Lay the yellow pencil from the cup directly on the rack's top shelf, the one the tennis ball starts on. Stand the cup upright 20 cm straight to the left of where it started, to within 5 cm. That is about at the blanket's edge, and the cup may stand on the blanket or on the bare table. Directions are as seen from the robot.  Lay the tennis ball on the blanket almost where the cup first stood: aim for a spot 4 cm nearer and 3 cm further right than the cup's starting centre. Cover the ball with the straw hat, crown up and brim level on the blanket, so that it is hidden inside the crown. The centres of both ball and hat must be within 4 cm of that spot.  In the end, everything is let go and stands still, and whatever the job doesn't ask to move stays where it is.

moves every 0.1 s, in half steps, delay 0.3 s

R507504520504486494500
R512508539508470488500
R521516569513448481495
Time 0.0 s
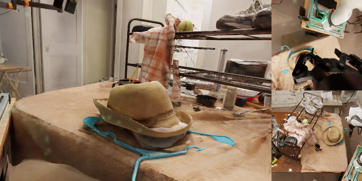C513 R450485374472596503438479576089e353400352

R524522591515432475495
R526524605515424471492
R524524607515418469500
R524522605513416467493
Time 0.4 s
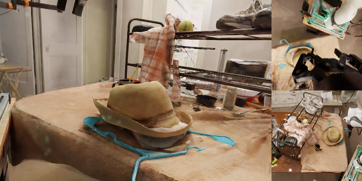C513 R452486377475597503430480568088e354400351

R524522601511416466500
R526522597507414466494
R526522597503414466500
R528524597499414466493
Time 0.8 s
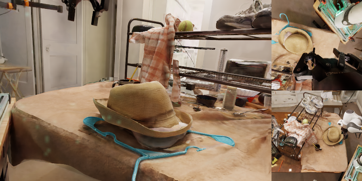C513 R457489394488599503407488535079e356400347

R530524597495414466500
R532526599491414466493
R532528599487414465500
R534528599483414467493
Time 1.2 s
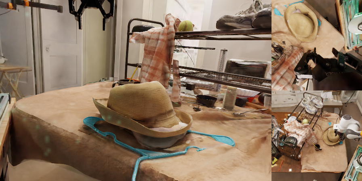C513 R462492411505600504401506488071e361400344

R536530600481416467500
R538532600479416469494
R540534598475418469500
R544538596473418469493
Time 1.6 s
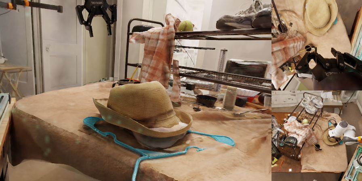C513 R467496426521598504417520448063e367398347

R548538596469420469500
R552542594467422469494
R556546594463422468500
R558550592461424468494
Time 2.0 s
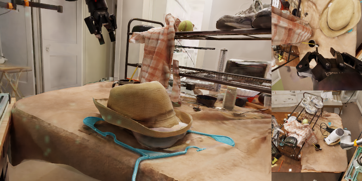C513 R471501439535594505448523418056e375395356

R562554591459426468500
R567560587457428470493
R569564585455430470500
R565558577457438472495
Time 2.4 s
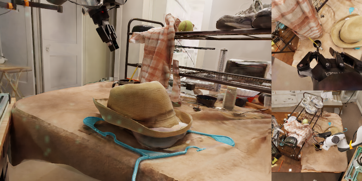C513 R478507452549587505487512402050e384393369

R559552570463446476500
R542534550477466485500
R529518531486480491500
R517504519494490496500
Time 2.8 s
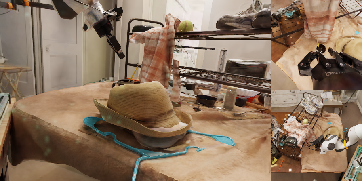C513 R485516462560580504521489403044e394395383

R512494510498494496500
R508492506
R506492502
R504494500
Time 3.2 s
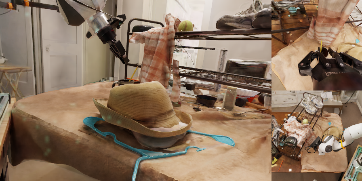C513 R489520467563578504530481406043e399397390

R502496500
hold
hold
hold
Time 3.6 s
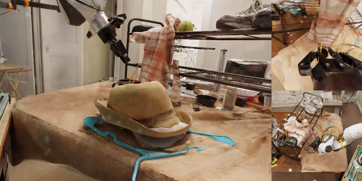C513 R489519468564577505531480407043e399397390

R510512500
R522526503
R540546506
R554566510500502504500
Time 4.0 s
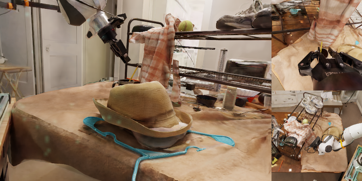C513 R490519468564577505531480407043e400397390

R553570514
R549568516
R539554516
R529540513
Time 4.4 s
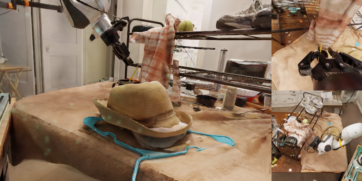C513 R494523467564577505533479408043e403399393

R522526511
R516518509504504500500
R512514506504504500500
R508512504504504500500
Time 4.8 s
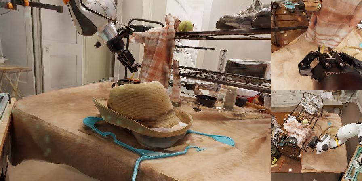C513 R499530468563578504533478408043e409403399

R506512502504504500460
R504512502504504500460
R504510502504504500461
R504510502504504500471
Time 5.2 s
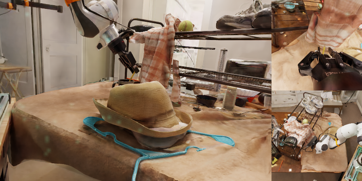C513 R501531469563578504533478408043e410404400

R504508502504504500481
R502508502504502500491
R502494502502502500495
R500482504502502500495
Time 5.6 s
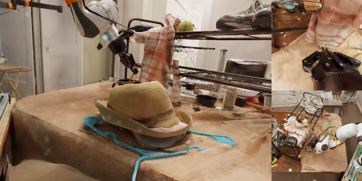C513 R501532469563577504532479408008e411404400

R502452506500500500495
R502422508
R502392506
R500372504
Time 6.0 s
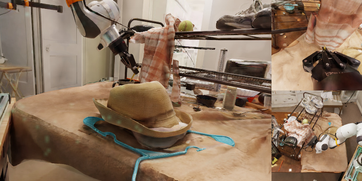C513 R502531469563577505531480407006e410404400

R494376498
R488388490
R485428483492502502495
R481462479492502504495
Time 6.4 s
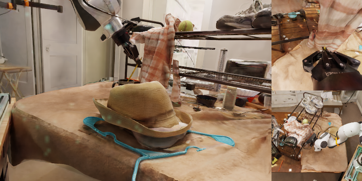C513 R505519472563577507532483407007e407402396

R479488479492502504495
R477500479492502506495
R477500479492502506495
R479498479492500504495
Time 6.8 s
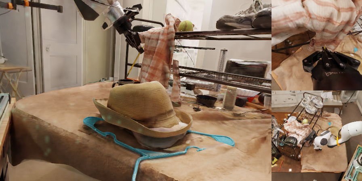C513 R506507473565576508531483407007e403399392

R481494483494500504495
R487492485
R492492490
R498496494
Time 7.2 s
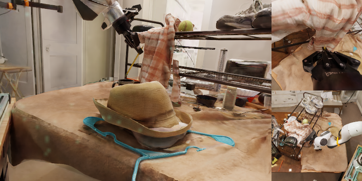C513 R504508472564577506531481407007e402398391

hold
hold
R502504504
R502502504
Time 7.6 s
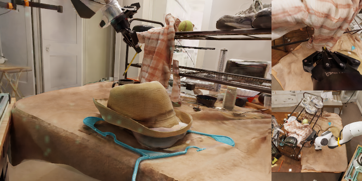C513 R503507470563578504531480407007e401398390

R502502504
R504502504
R504502504
R504502504
R504502504
R504502504
R505486482512512502495
R506470460524524505495
R507444428540544510495
R502422400554556512495
R495408382560566512495
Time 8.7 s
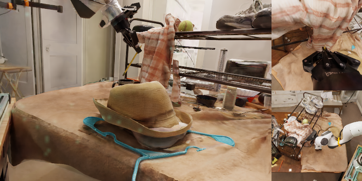C513 R503507469562578504529482406007e400397389

R487402371564570513495
R481404373563572515495
R479408375563572517495
R481410377563572517495
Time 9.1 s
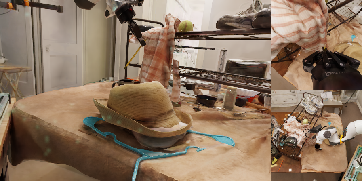C513 R507497457559581505502505400006e395395381

R481414377559574518495
R487418387557576520495
R492422398557576522495
R507430416555578522495
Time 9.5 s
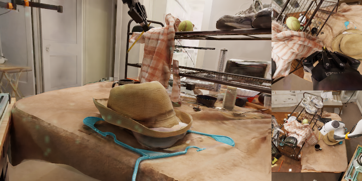C513 R508484441555583509470530410006e385393369

R523436431553578524495
R544442452551580524495
R561446468549580526495
R579456489547580526495
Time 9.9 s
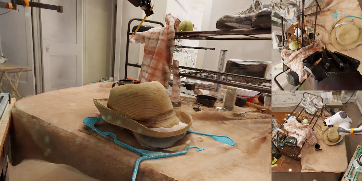C513 R509471423550586514432548444006e376394359

R596464504545582528495
R615476525543582530495
R631482539541584532495
R644490554539584532495
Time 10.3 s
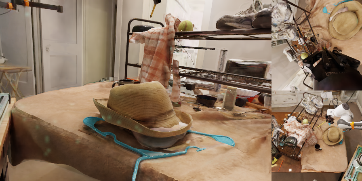C513 R515463418545587519413548488006e378394360

R654492562537584534495
R656500564535584533495
R657504566533584533495
R650518564527574529495
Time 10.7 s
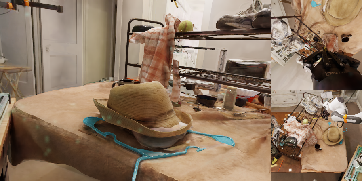C513 R530460424540589524411531534006e392394370

R644528562521566527495
R630544557511546518495
R618552553504528510495
R604564550500516506495
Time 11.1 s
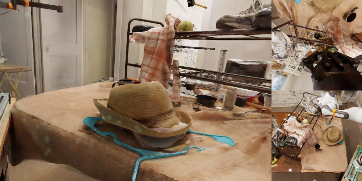C513 R549461434534590527428507569006e410400384

R594570548498510502495
R580566541498508502495
R571560537498506502495
R551542524
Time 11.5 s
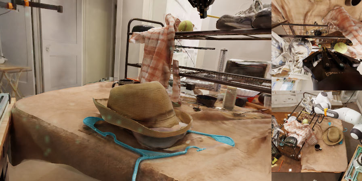C513 R562468442532591526438500578006e425409393

R533528513
R520514505
R510506502
R506502500
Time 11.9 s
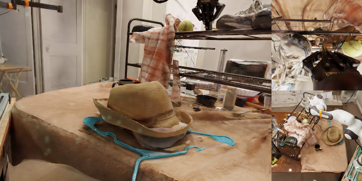C513 R571479448532591526439499579006e434419398

R504502500
R504502500498504500525
R504502500498504500525
R504502500498504500523
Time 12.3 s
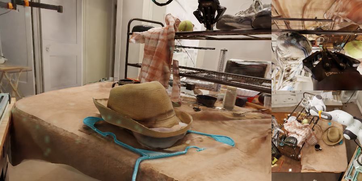C513 R573481448532591526439499579006e436422399

R504502500498504500513
R504502500
R504502498
R504500498
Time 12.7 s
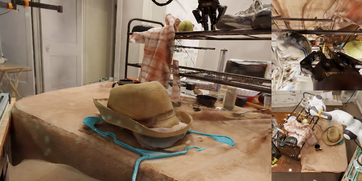C513 R573481448532591526439499579029e436422399

R504500498
R504498498
hold
R500500496
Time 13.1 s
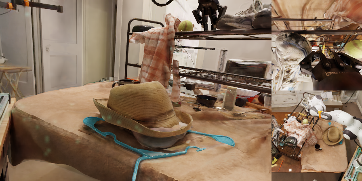C513 R573482448532591526440499580031e436422399

R500500496
hold
hold
hold
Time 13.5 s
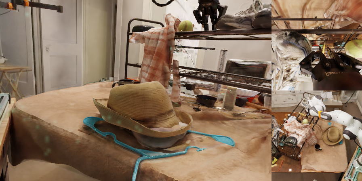C513 R574481449533591525440499580031e437422399

hold
R492478494
R486454489
R467430483
R447414474500504502500
R415432469500508502500
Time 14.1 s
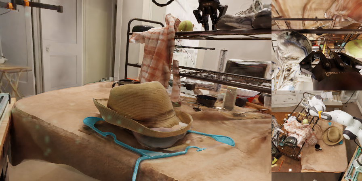C513 R574481448533591524440500580031e437422399

R385458467500512504500
R345500466502518506500
R319528465502522504500
R299548464504524504500
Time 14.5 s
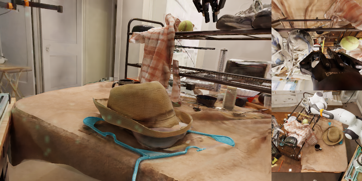C513 R572471446535591523442502581031e434418398

R285558463506524504500
R281574467506524504505
R283582473508524502505
R296598488508524500505
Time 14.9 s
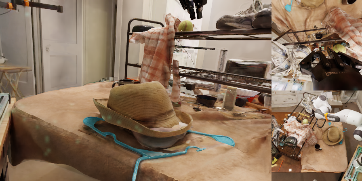C513 R552471442536592516453503588031e416404392

R308608500510524498500
R327622517510524498500
R345632528510526498500
R366640539508524498500
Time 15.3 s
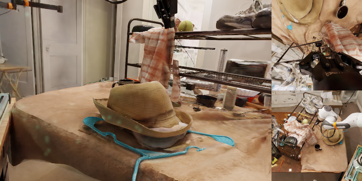C513 R527483438536593509467504594036e400396381

R384644543508524496500
R402642544508524496500
R414642545508524496500
R432622537506520498500
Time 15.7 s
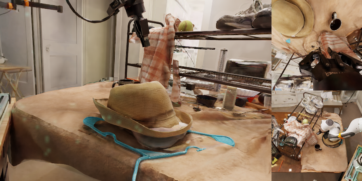C513 R507502443538592505480503598036e395394378

R445602532506516500500
R465562521506510500500
R477530513506506500500
R488508508506502500500
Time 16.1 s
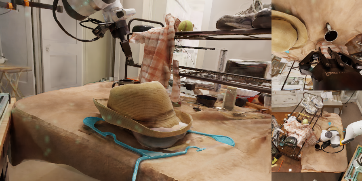C513 R495522449541591501492503600036e399396384

R490498506
R490496506
R490496506
R490498504
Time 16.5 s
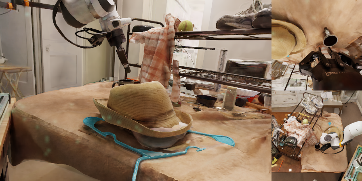C513 R492528450541591500496502600036e402398388

R490498500
R490500498
R490500496
R492498496
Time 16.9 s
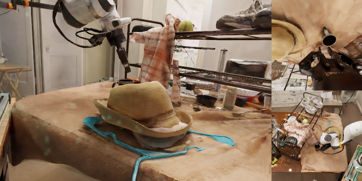C513 R492528452541591501496501600036e402398388

R496496496
R498496498
hold
hold
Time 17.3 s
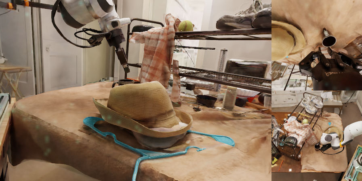C513 R491528451541591502495500600036e402397388

hold
hold
R504532498
R506562498
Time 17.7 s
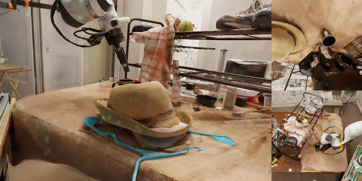C513 R491528451541591502495500600036e402397387

R508586498
R512602498
R516588501
R522564505
R526540511
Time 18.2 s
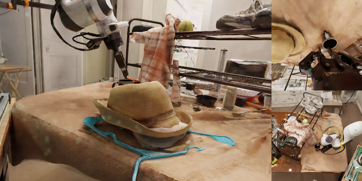C513 R490534450541591502495500600036e404398390

R525524513
R521516513
R520514511
R518512511500500498464
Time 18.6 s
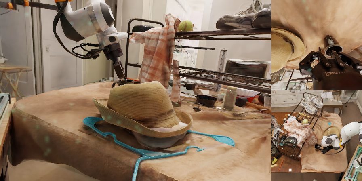C513 R490543449540592502495500600036e409402395

R516512511498500498464
R516510511498500498467
R516510511498500498477
R516510507498500498487
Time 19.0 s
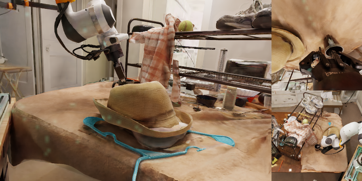C513 R490544450540592502496500600028e410402395

R514512505498500498493
R512512502498500500493
R512512502498500500493
R512498502
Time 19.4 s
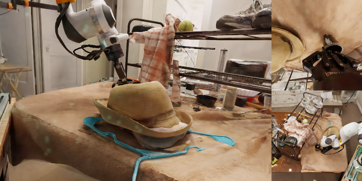C513 R491543451540591502495500600008e410403396

R510486502
R510468500
R508452500
R506452498
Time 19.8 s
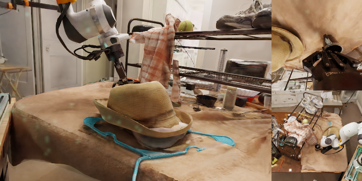C513 R491543451541591502495500600008e410403396

R500456498
R496464496
R494472494
R494476492
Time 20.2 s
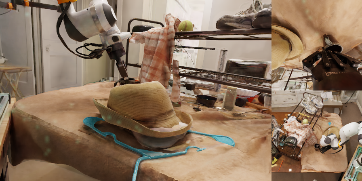C513 R493541452541591502496500600007e410402396

R494476492
R494478494
R492482494
R492490494
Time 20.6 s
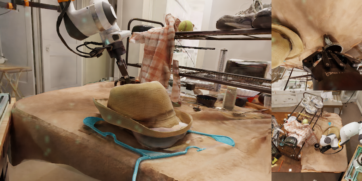C513 R493540452541591502496500600007e409402395

R494498494
R496502498
R500504500
R502504504
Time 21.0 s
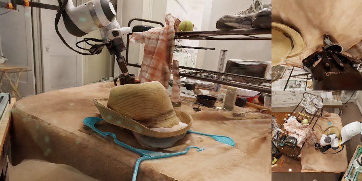C513 R493537451541591501495501600007e407400393

R504504504
R504502504
R504502504
R504502504
R504502504
R504502504
R504502504
R503502526
R500502548
R496504586
R495506612
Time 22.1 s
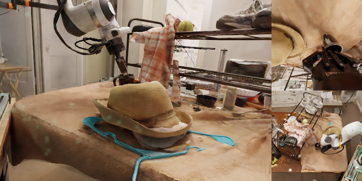C513 R492537451540591501495501600007e407400393

R495506632
R496508640
R498510642
R500510640
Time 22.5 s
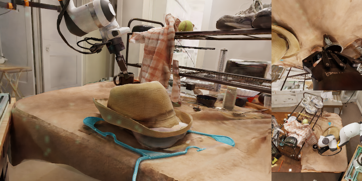C513 R491536462540592503495499600007e408402396

R505514626
R505520612
R509532584
R510544560
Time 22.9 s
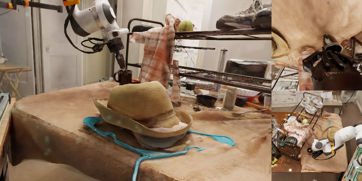C513 R488536482540592503494500600007e409406405

R511544534498506498493
R511542518500506498493
R510530508500506498493
R508522506500506496493
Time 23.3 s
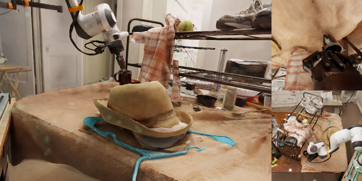C513 R488540495540592503493500600007e412411413

R508514506502504496493
R508514504
R506514502
R506514502
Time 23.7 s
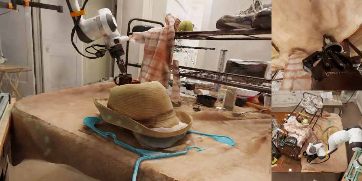C513 R488544496539592502494501600007e413414416

R506516502500504496527
R506516502500504496527
R506516502500504496526
R506514502500502496516
R504510502500500496507
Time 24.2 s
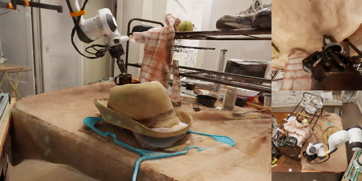C513 R488544496539592502494500600014e413414416

R504506502
hold
hold
hold
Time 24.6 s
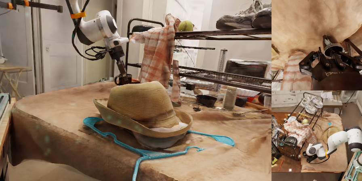C513 R489546496540592501496500600035e413416417

hold
hold
hold
hold
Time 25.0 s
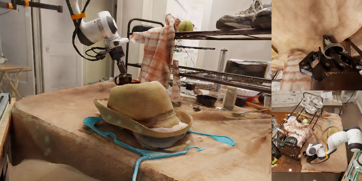C513 R489546497541591502496500600035e413416417

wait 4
R496474498
R492448498
R486408491500502502500
R479378483500502504500
R466352459502508508505
R457338436504512512505
R453334418505516514509
R452332408507516514505
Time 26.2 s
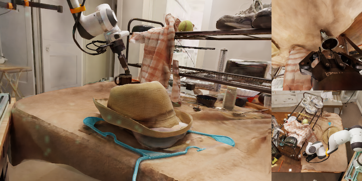C513 R490534498543590503497498600036e410411413

R462336404509516516509
R474342403509516516505
R500352404509518516509
R522360407509518516505
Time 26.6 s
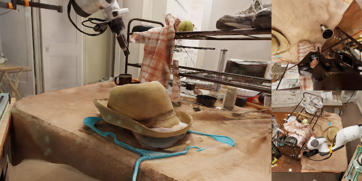C513 R488509491541591504506492600046e402401399

R550376412509516518509
R573384419509516518505
R593394428509516518508
R605398434509516516505
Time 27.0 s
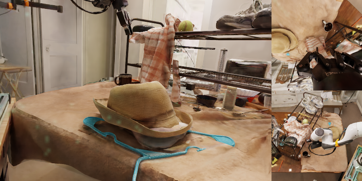C513 R491485478538592506518487597056e394395385

R614408447509514516509
R624416457511514518505
R643440478511516518509
R658462494511516518506
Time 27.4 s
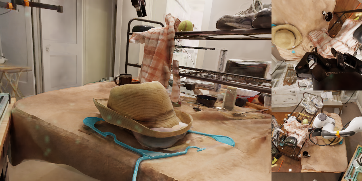C513 R506467465534594507529482594066e394395381

R667496521511514518510
R671522539509514518506
R646538550507510516506
R622540553505506514500
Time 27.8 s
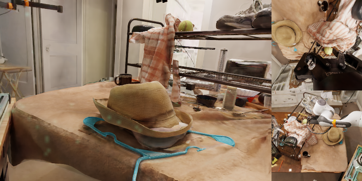C513 R525456456530595510541478588076e403398386

R578530545506500510500
R543514536506496508500
R515502525506494508500
R499494516506494508500
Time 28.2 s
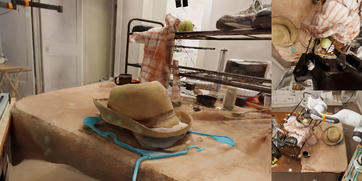C513 R546460459526596510550478584082e421408397

R496496512506494508500
R494500510506494508500
R498506508504494506500
R500508506502496504500
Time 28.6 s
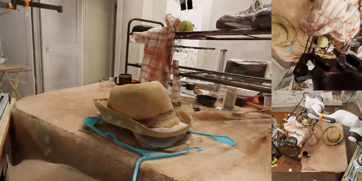C513 R550460462526596510551478583082e426414401

R500508504
R500504504
hold
R496498502
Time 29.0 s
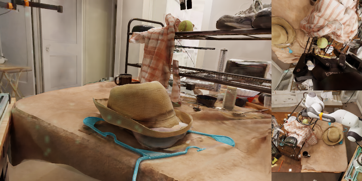C513 R550461462523597512550478584082e427415401

R496496500
R496498498
R496498498
R496498498
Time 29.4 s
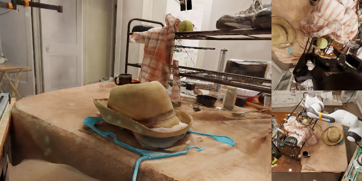C513 R550461463523597512549478584082e428415401

R496498498
R496498498
R496498498
R496516502498500502500
R496532506498500504500
R500560512498500506500
R505582516498500506500
R511586514
R517578515
R519558513
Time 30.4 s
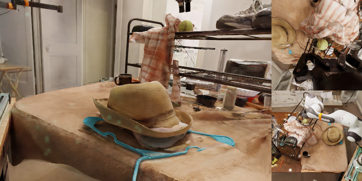C513 R549464464521597512549479585082e428416402

R518544511
R516530509
R514524509
R512518508
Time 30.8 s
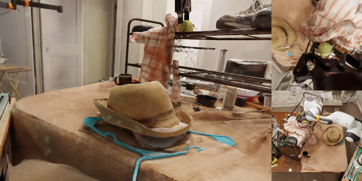C513 R549475465518598510550482585082e430418403

R512516508
R512516508
R512514508
R512514508502502496460
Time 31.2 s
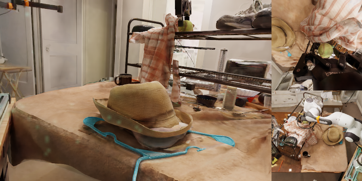C513 R550477465518598510550482585082e431419403

R512514508502502496460
R512512508502502496460
R508516502500502498460
R504518496498502500460
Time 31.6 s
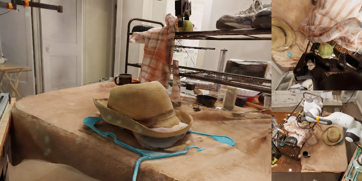C513 R550477466518598510550482585075e431419403

R504518496498502500460
R502506496498502500460
R500494494
R494466492
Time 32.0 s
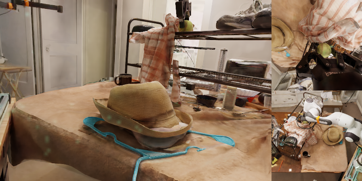C513 R551477467520597511549480585063e431419403

R488438488
R485416485
R483402485
R487424487
R492450490
R498476492
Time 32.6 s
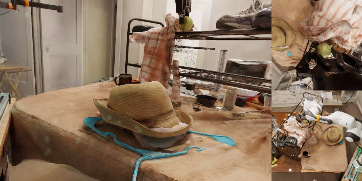C513 R550473466519598511549481585063e430418403

R500488494
R502490494
R502490494
R502490496
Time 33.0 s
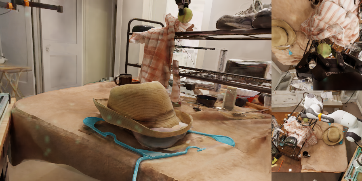C513 R548464465519597512549480585063e429417402

R502492498
R502496500
hold
hold
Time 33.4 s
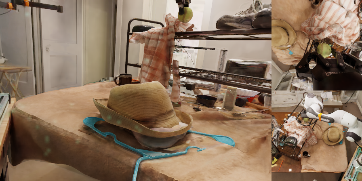C513 R548463464519598512549480585063e429417402

hold
hold
hold
hold
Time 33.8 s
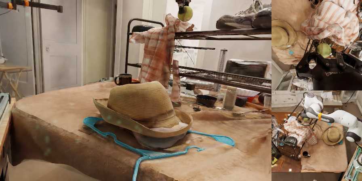C513 R548463465519597511550480584063e429417402

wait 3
R483496483500494500490
R465492467498488500490
R424490439496476502490
R389488417494464502490
R351506412494454502490
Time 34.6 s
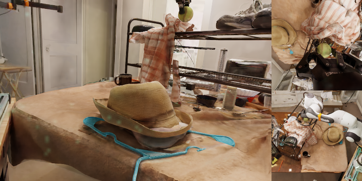C513 R548463464520598510550481585063e428416402

R325528415494448502490
R310566438494444502490
R306600458494444504490
R311630480494444504490
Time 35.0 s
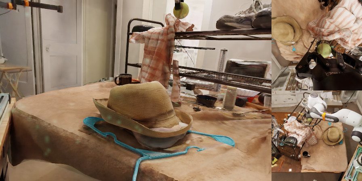C513 R539461454518598508538486592063e419407396

R322638497494446500490
R334636503496448498490
R340630505496448498490
R352628504498448498490
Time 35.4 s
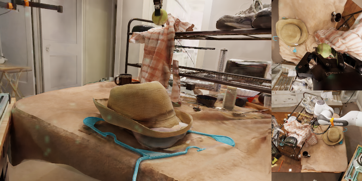C513 R516473449512599506515492599063e404398385

R362628500498448498490
R382638497498448498490
R396646496498448498490
R414654494500450498490
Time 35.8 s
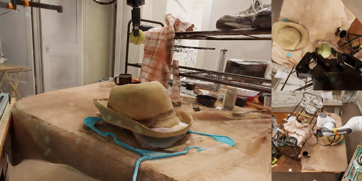C513 R495494452509600505492496600063e396395381

R430660495500450498490
R448658496500456500490
R460656500500460500490
R472640505502470500490
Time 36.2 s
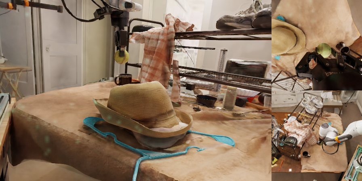C513 R481516452507600504469499595063e396395382

R480628507504480500490
R484604509506488500490
R488586510506492500490
R492560508506496500490
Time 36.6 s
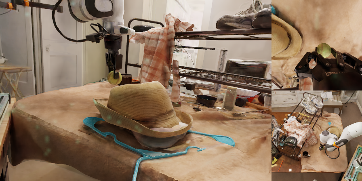C513 R476539450506600502453501588063e403399391

R494538508506496498490
R496520510508498498490
R498510510508498498490
R496510510508498498490
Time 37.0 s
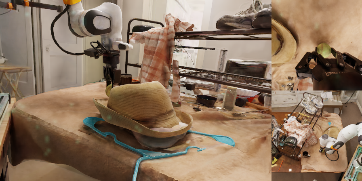C513 R475552450505600501451501587063e410403398

R496512510508496498490
R496512510508496498522
R496512510508498498522
R496512510508498500522
R494512508506498500514
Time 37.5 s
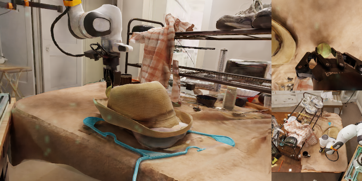C513 R475553450505600501450501587063e411404399

R494506502504498500505
hold
R498494496
R496492496
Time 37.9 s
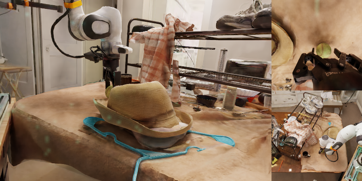C513 R475555452505600503450500587085e412405400

R496494496
R494494498
R494492498
R496492498
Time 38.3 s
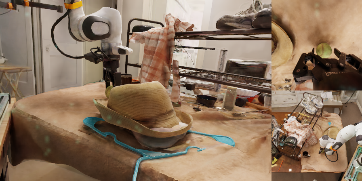C513 R475556452505600504449499586084e412405400

R498494498
R498496500
hold
hold
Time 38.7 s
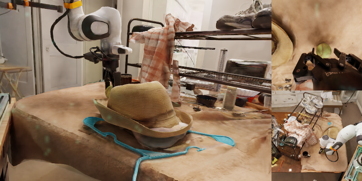C513 R474555451506600505449499586084e412405400

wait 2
R498476498
R498452498
R495420484496494498500
R489398468492490496500
R485400429481474487491
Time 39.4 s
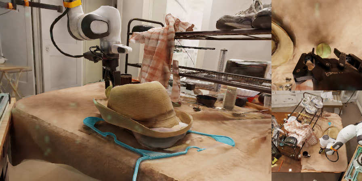C513 R474554451506600505449499586084e411404399

R480412395471460481491
R475432365459450476483
R472448349453444474491
R472462343449440476483
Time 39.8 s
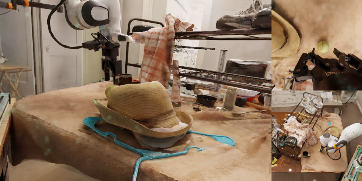C513 R474542447509600501442504581079e404399391

R477472339447440478491
R481486337445442480484
R487494339443442482492
R490498361449452486489
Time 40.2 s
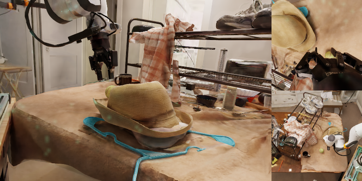C513 R471536427522596483422528556060e393394379

R495498388456460488495
R503492432472474491500
R509488464484486491500
R515484485492492494500
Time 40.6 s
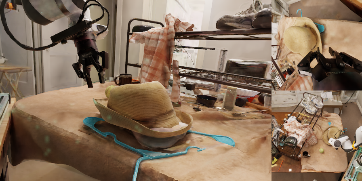C513 R467537404536587466413544521045e387393371

R518484493494496494500
R518486495496496494500
R518486495496496494500
R516488495496498494500
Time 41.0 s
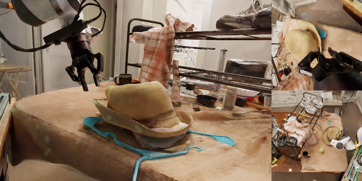C513 R465537398539584462412546512042e385393370

R512490496
R508494500
R506498502
R504500502
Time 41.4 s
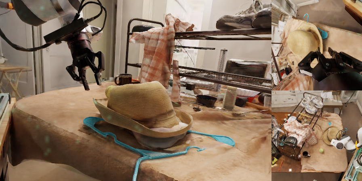C513 R467536397541582461413548509042e384393369

R504502502
R502504502
R500504502
R500504502
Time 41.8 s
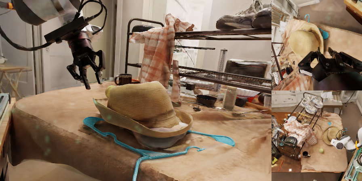C513 R467535397542582461413549509042e384393369

R500504502
R500504500
R500504500
hold
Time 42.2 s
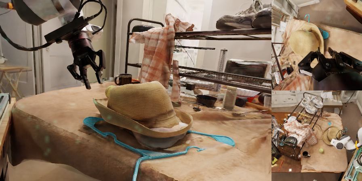C513 R468535397542582461414549509042e384393369

hold
hold
hold
hold
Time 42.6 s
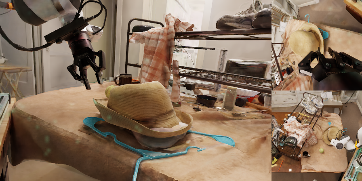C513 R467535397542582461413549510042e384393370

hold
R506528496
R512554490498500502500
R519576483
R525588479500500506500
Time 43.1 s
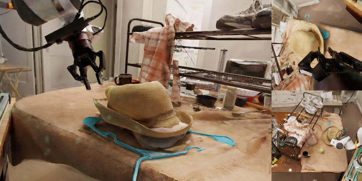C513 R468535397542582461414549509042e386393371

R523576483502500506500
R520560489502500506500
R514540495504500506500
R510526500504500504500
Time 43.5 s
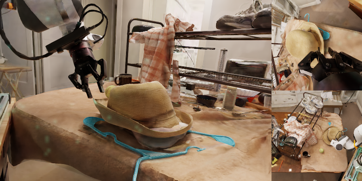C513 R470543394544580459414551507042e393394376

R506516500506500502500
R502510500506500502500
R500508500506502502460
R498506500506502504460
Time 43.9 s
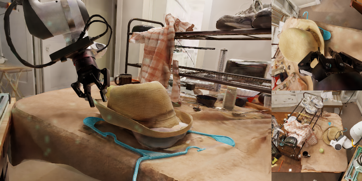C513 R472549393543580458413550507042e401396381

R498506500506500504462
R496506500506500504472
R498506498504500504482
R498504498502500502491
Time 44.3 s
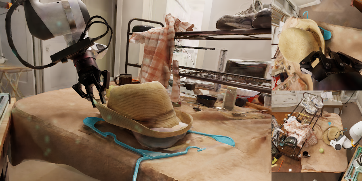C513 R473549393543580458414550507024e402396381

R498502498500498502493
R498502498500498502494
R498486500500498502494
R498472500498498502494
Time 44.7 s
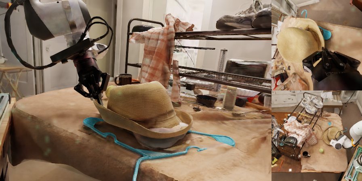C513 R473550393542581460413549509007e402396381

R496446502
R494422506
R488396512
R479380515
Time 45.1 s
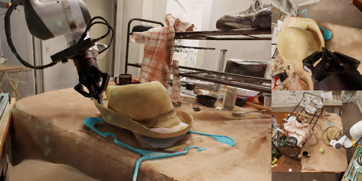C513 R473549393541582460413548508006e401396380

R469378523
R461382528
R461416518
R464446507
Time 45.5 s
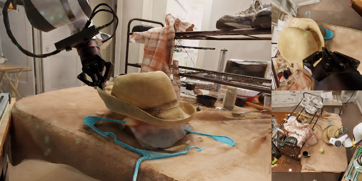C513 R475541395540583461412547508005e394394376

R468472497
R472484493
R476488495
R480486497
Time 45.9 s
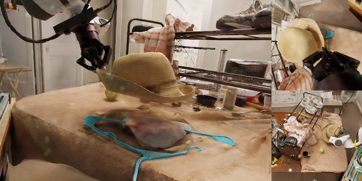C513 R473528399542582461413549508005e382393368

R484486501
R488488502
R494492500
R498498498
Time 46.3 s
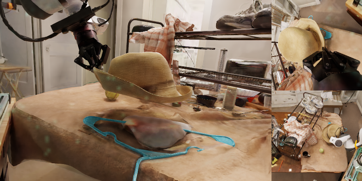C513 R471527398541582460413548508005e380393366

hold
hold
hold
hold
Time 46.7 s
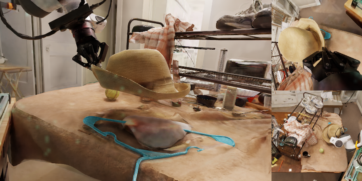C513 R470526398541581459413548508005e378393365

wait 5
R483504519504500500496
R466506541508498500496
R433510573512496500496
R408514600518492501496
R393514616520492499496
R389510620522492499496
R395506622520490499496
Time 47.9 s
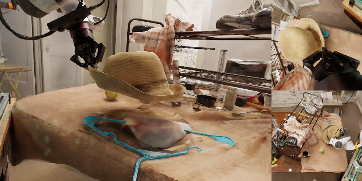C513 R465527403541583461412547508005e378393365

R401504624518488499496
R411502630514486499496
R420502637510484498495
R430504639506484498495
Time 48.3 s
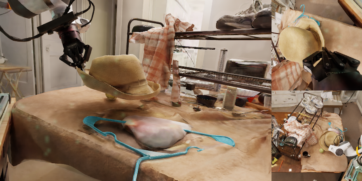C513 R450529421542586470411545505005e377393366

R438510638504484500495
R457534610502490500496
R475556585500494500496
R496584554
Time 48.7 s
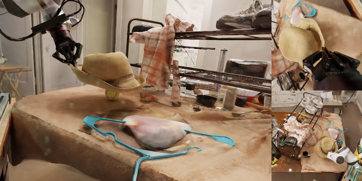C513 R437529440545587479411546498005e377393370

R511604536
R521606527
R527600519
R525576517
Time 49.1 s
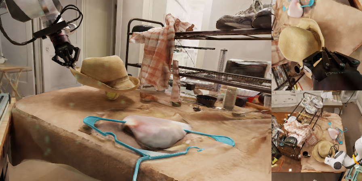C513 R433535450546587481411546494005e383394382

R521554517
R515534519
R511522518506500498496
R509516514506500498496
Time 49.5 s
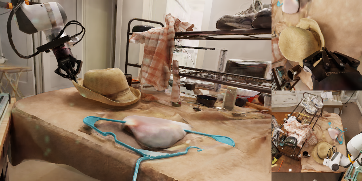C513 R435548450546586479411545493005e391397394

R508514512506500500496
R506514510506500500532
R506514510506500500532
R506514510506500500529
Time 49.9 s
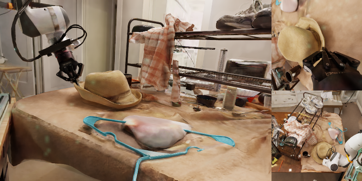C513 R437550451546586479411545493005e394398397

R504514508506500500520
R504512508506500500510
R504510506
R502506504
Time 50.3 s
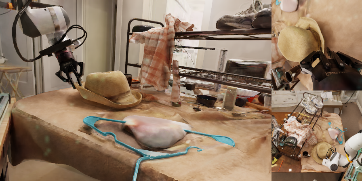C513 R437550452546586479411546493031e394398398

R500502504
hold
hold
hold
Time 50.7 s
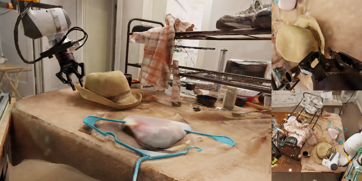C513 R437552452546587481411545494037e395399399

hold
R490480504
R480460507
R473428513500500500509
R467396515498500500509
R481368513496500498536
R494350512496498498528
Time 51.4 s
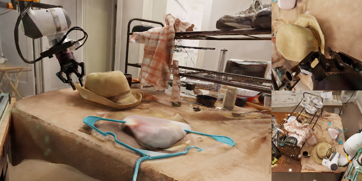C513 R437551454545587482411545495038e394398398

R500364506496498498540
R500384500494498500531
R494428490494498502521
R487462485492498504512
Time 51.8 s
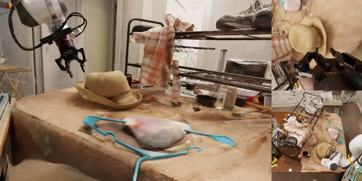C513 R436535459546587483411546497063e387395389

R483484485492498506500
R481494483492500506500
R481494485492500506500
R481494485492500504500
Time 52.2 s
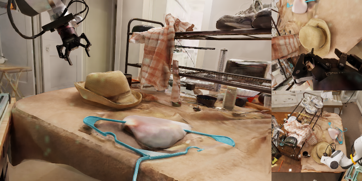C513 R438524461548586484412548496089e382393381

R484494489494500504500
R490492494
R496494496
R500496498
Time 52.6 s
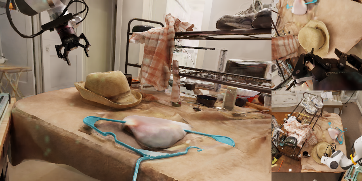C513 R436524459546587482411546495089e382393381

hold
hold
hold
hold
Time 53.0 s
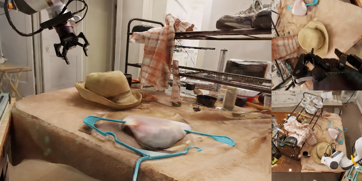C513 R435523459546587481411546495089e381393380

hold
hold
hold
hold
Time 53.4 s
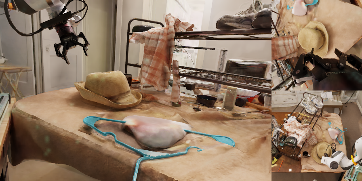C513 R435523459546587481411546495089e381393380

hold
hold
hold
hold
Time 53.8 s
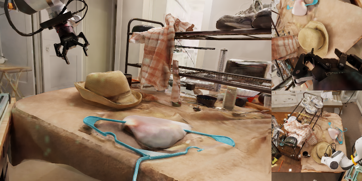C513 R435523459546587481411546495089e381393380

hold
hold
hold
hold
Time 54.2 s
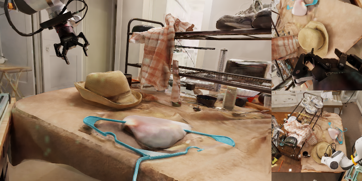C513 R435523458546587481411546495089e381393380

done
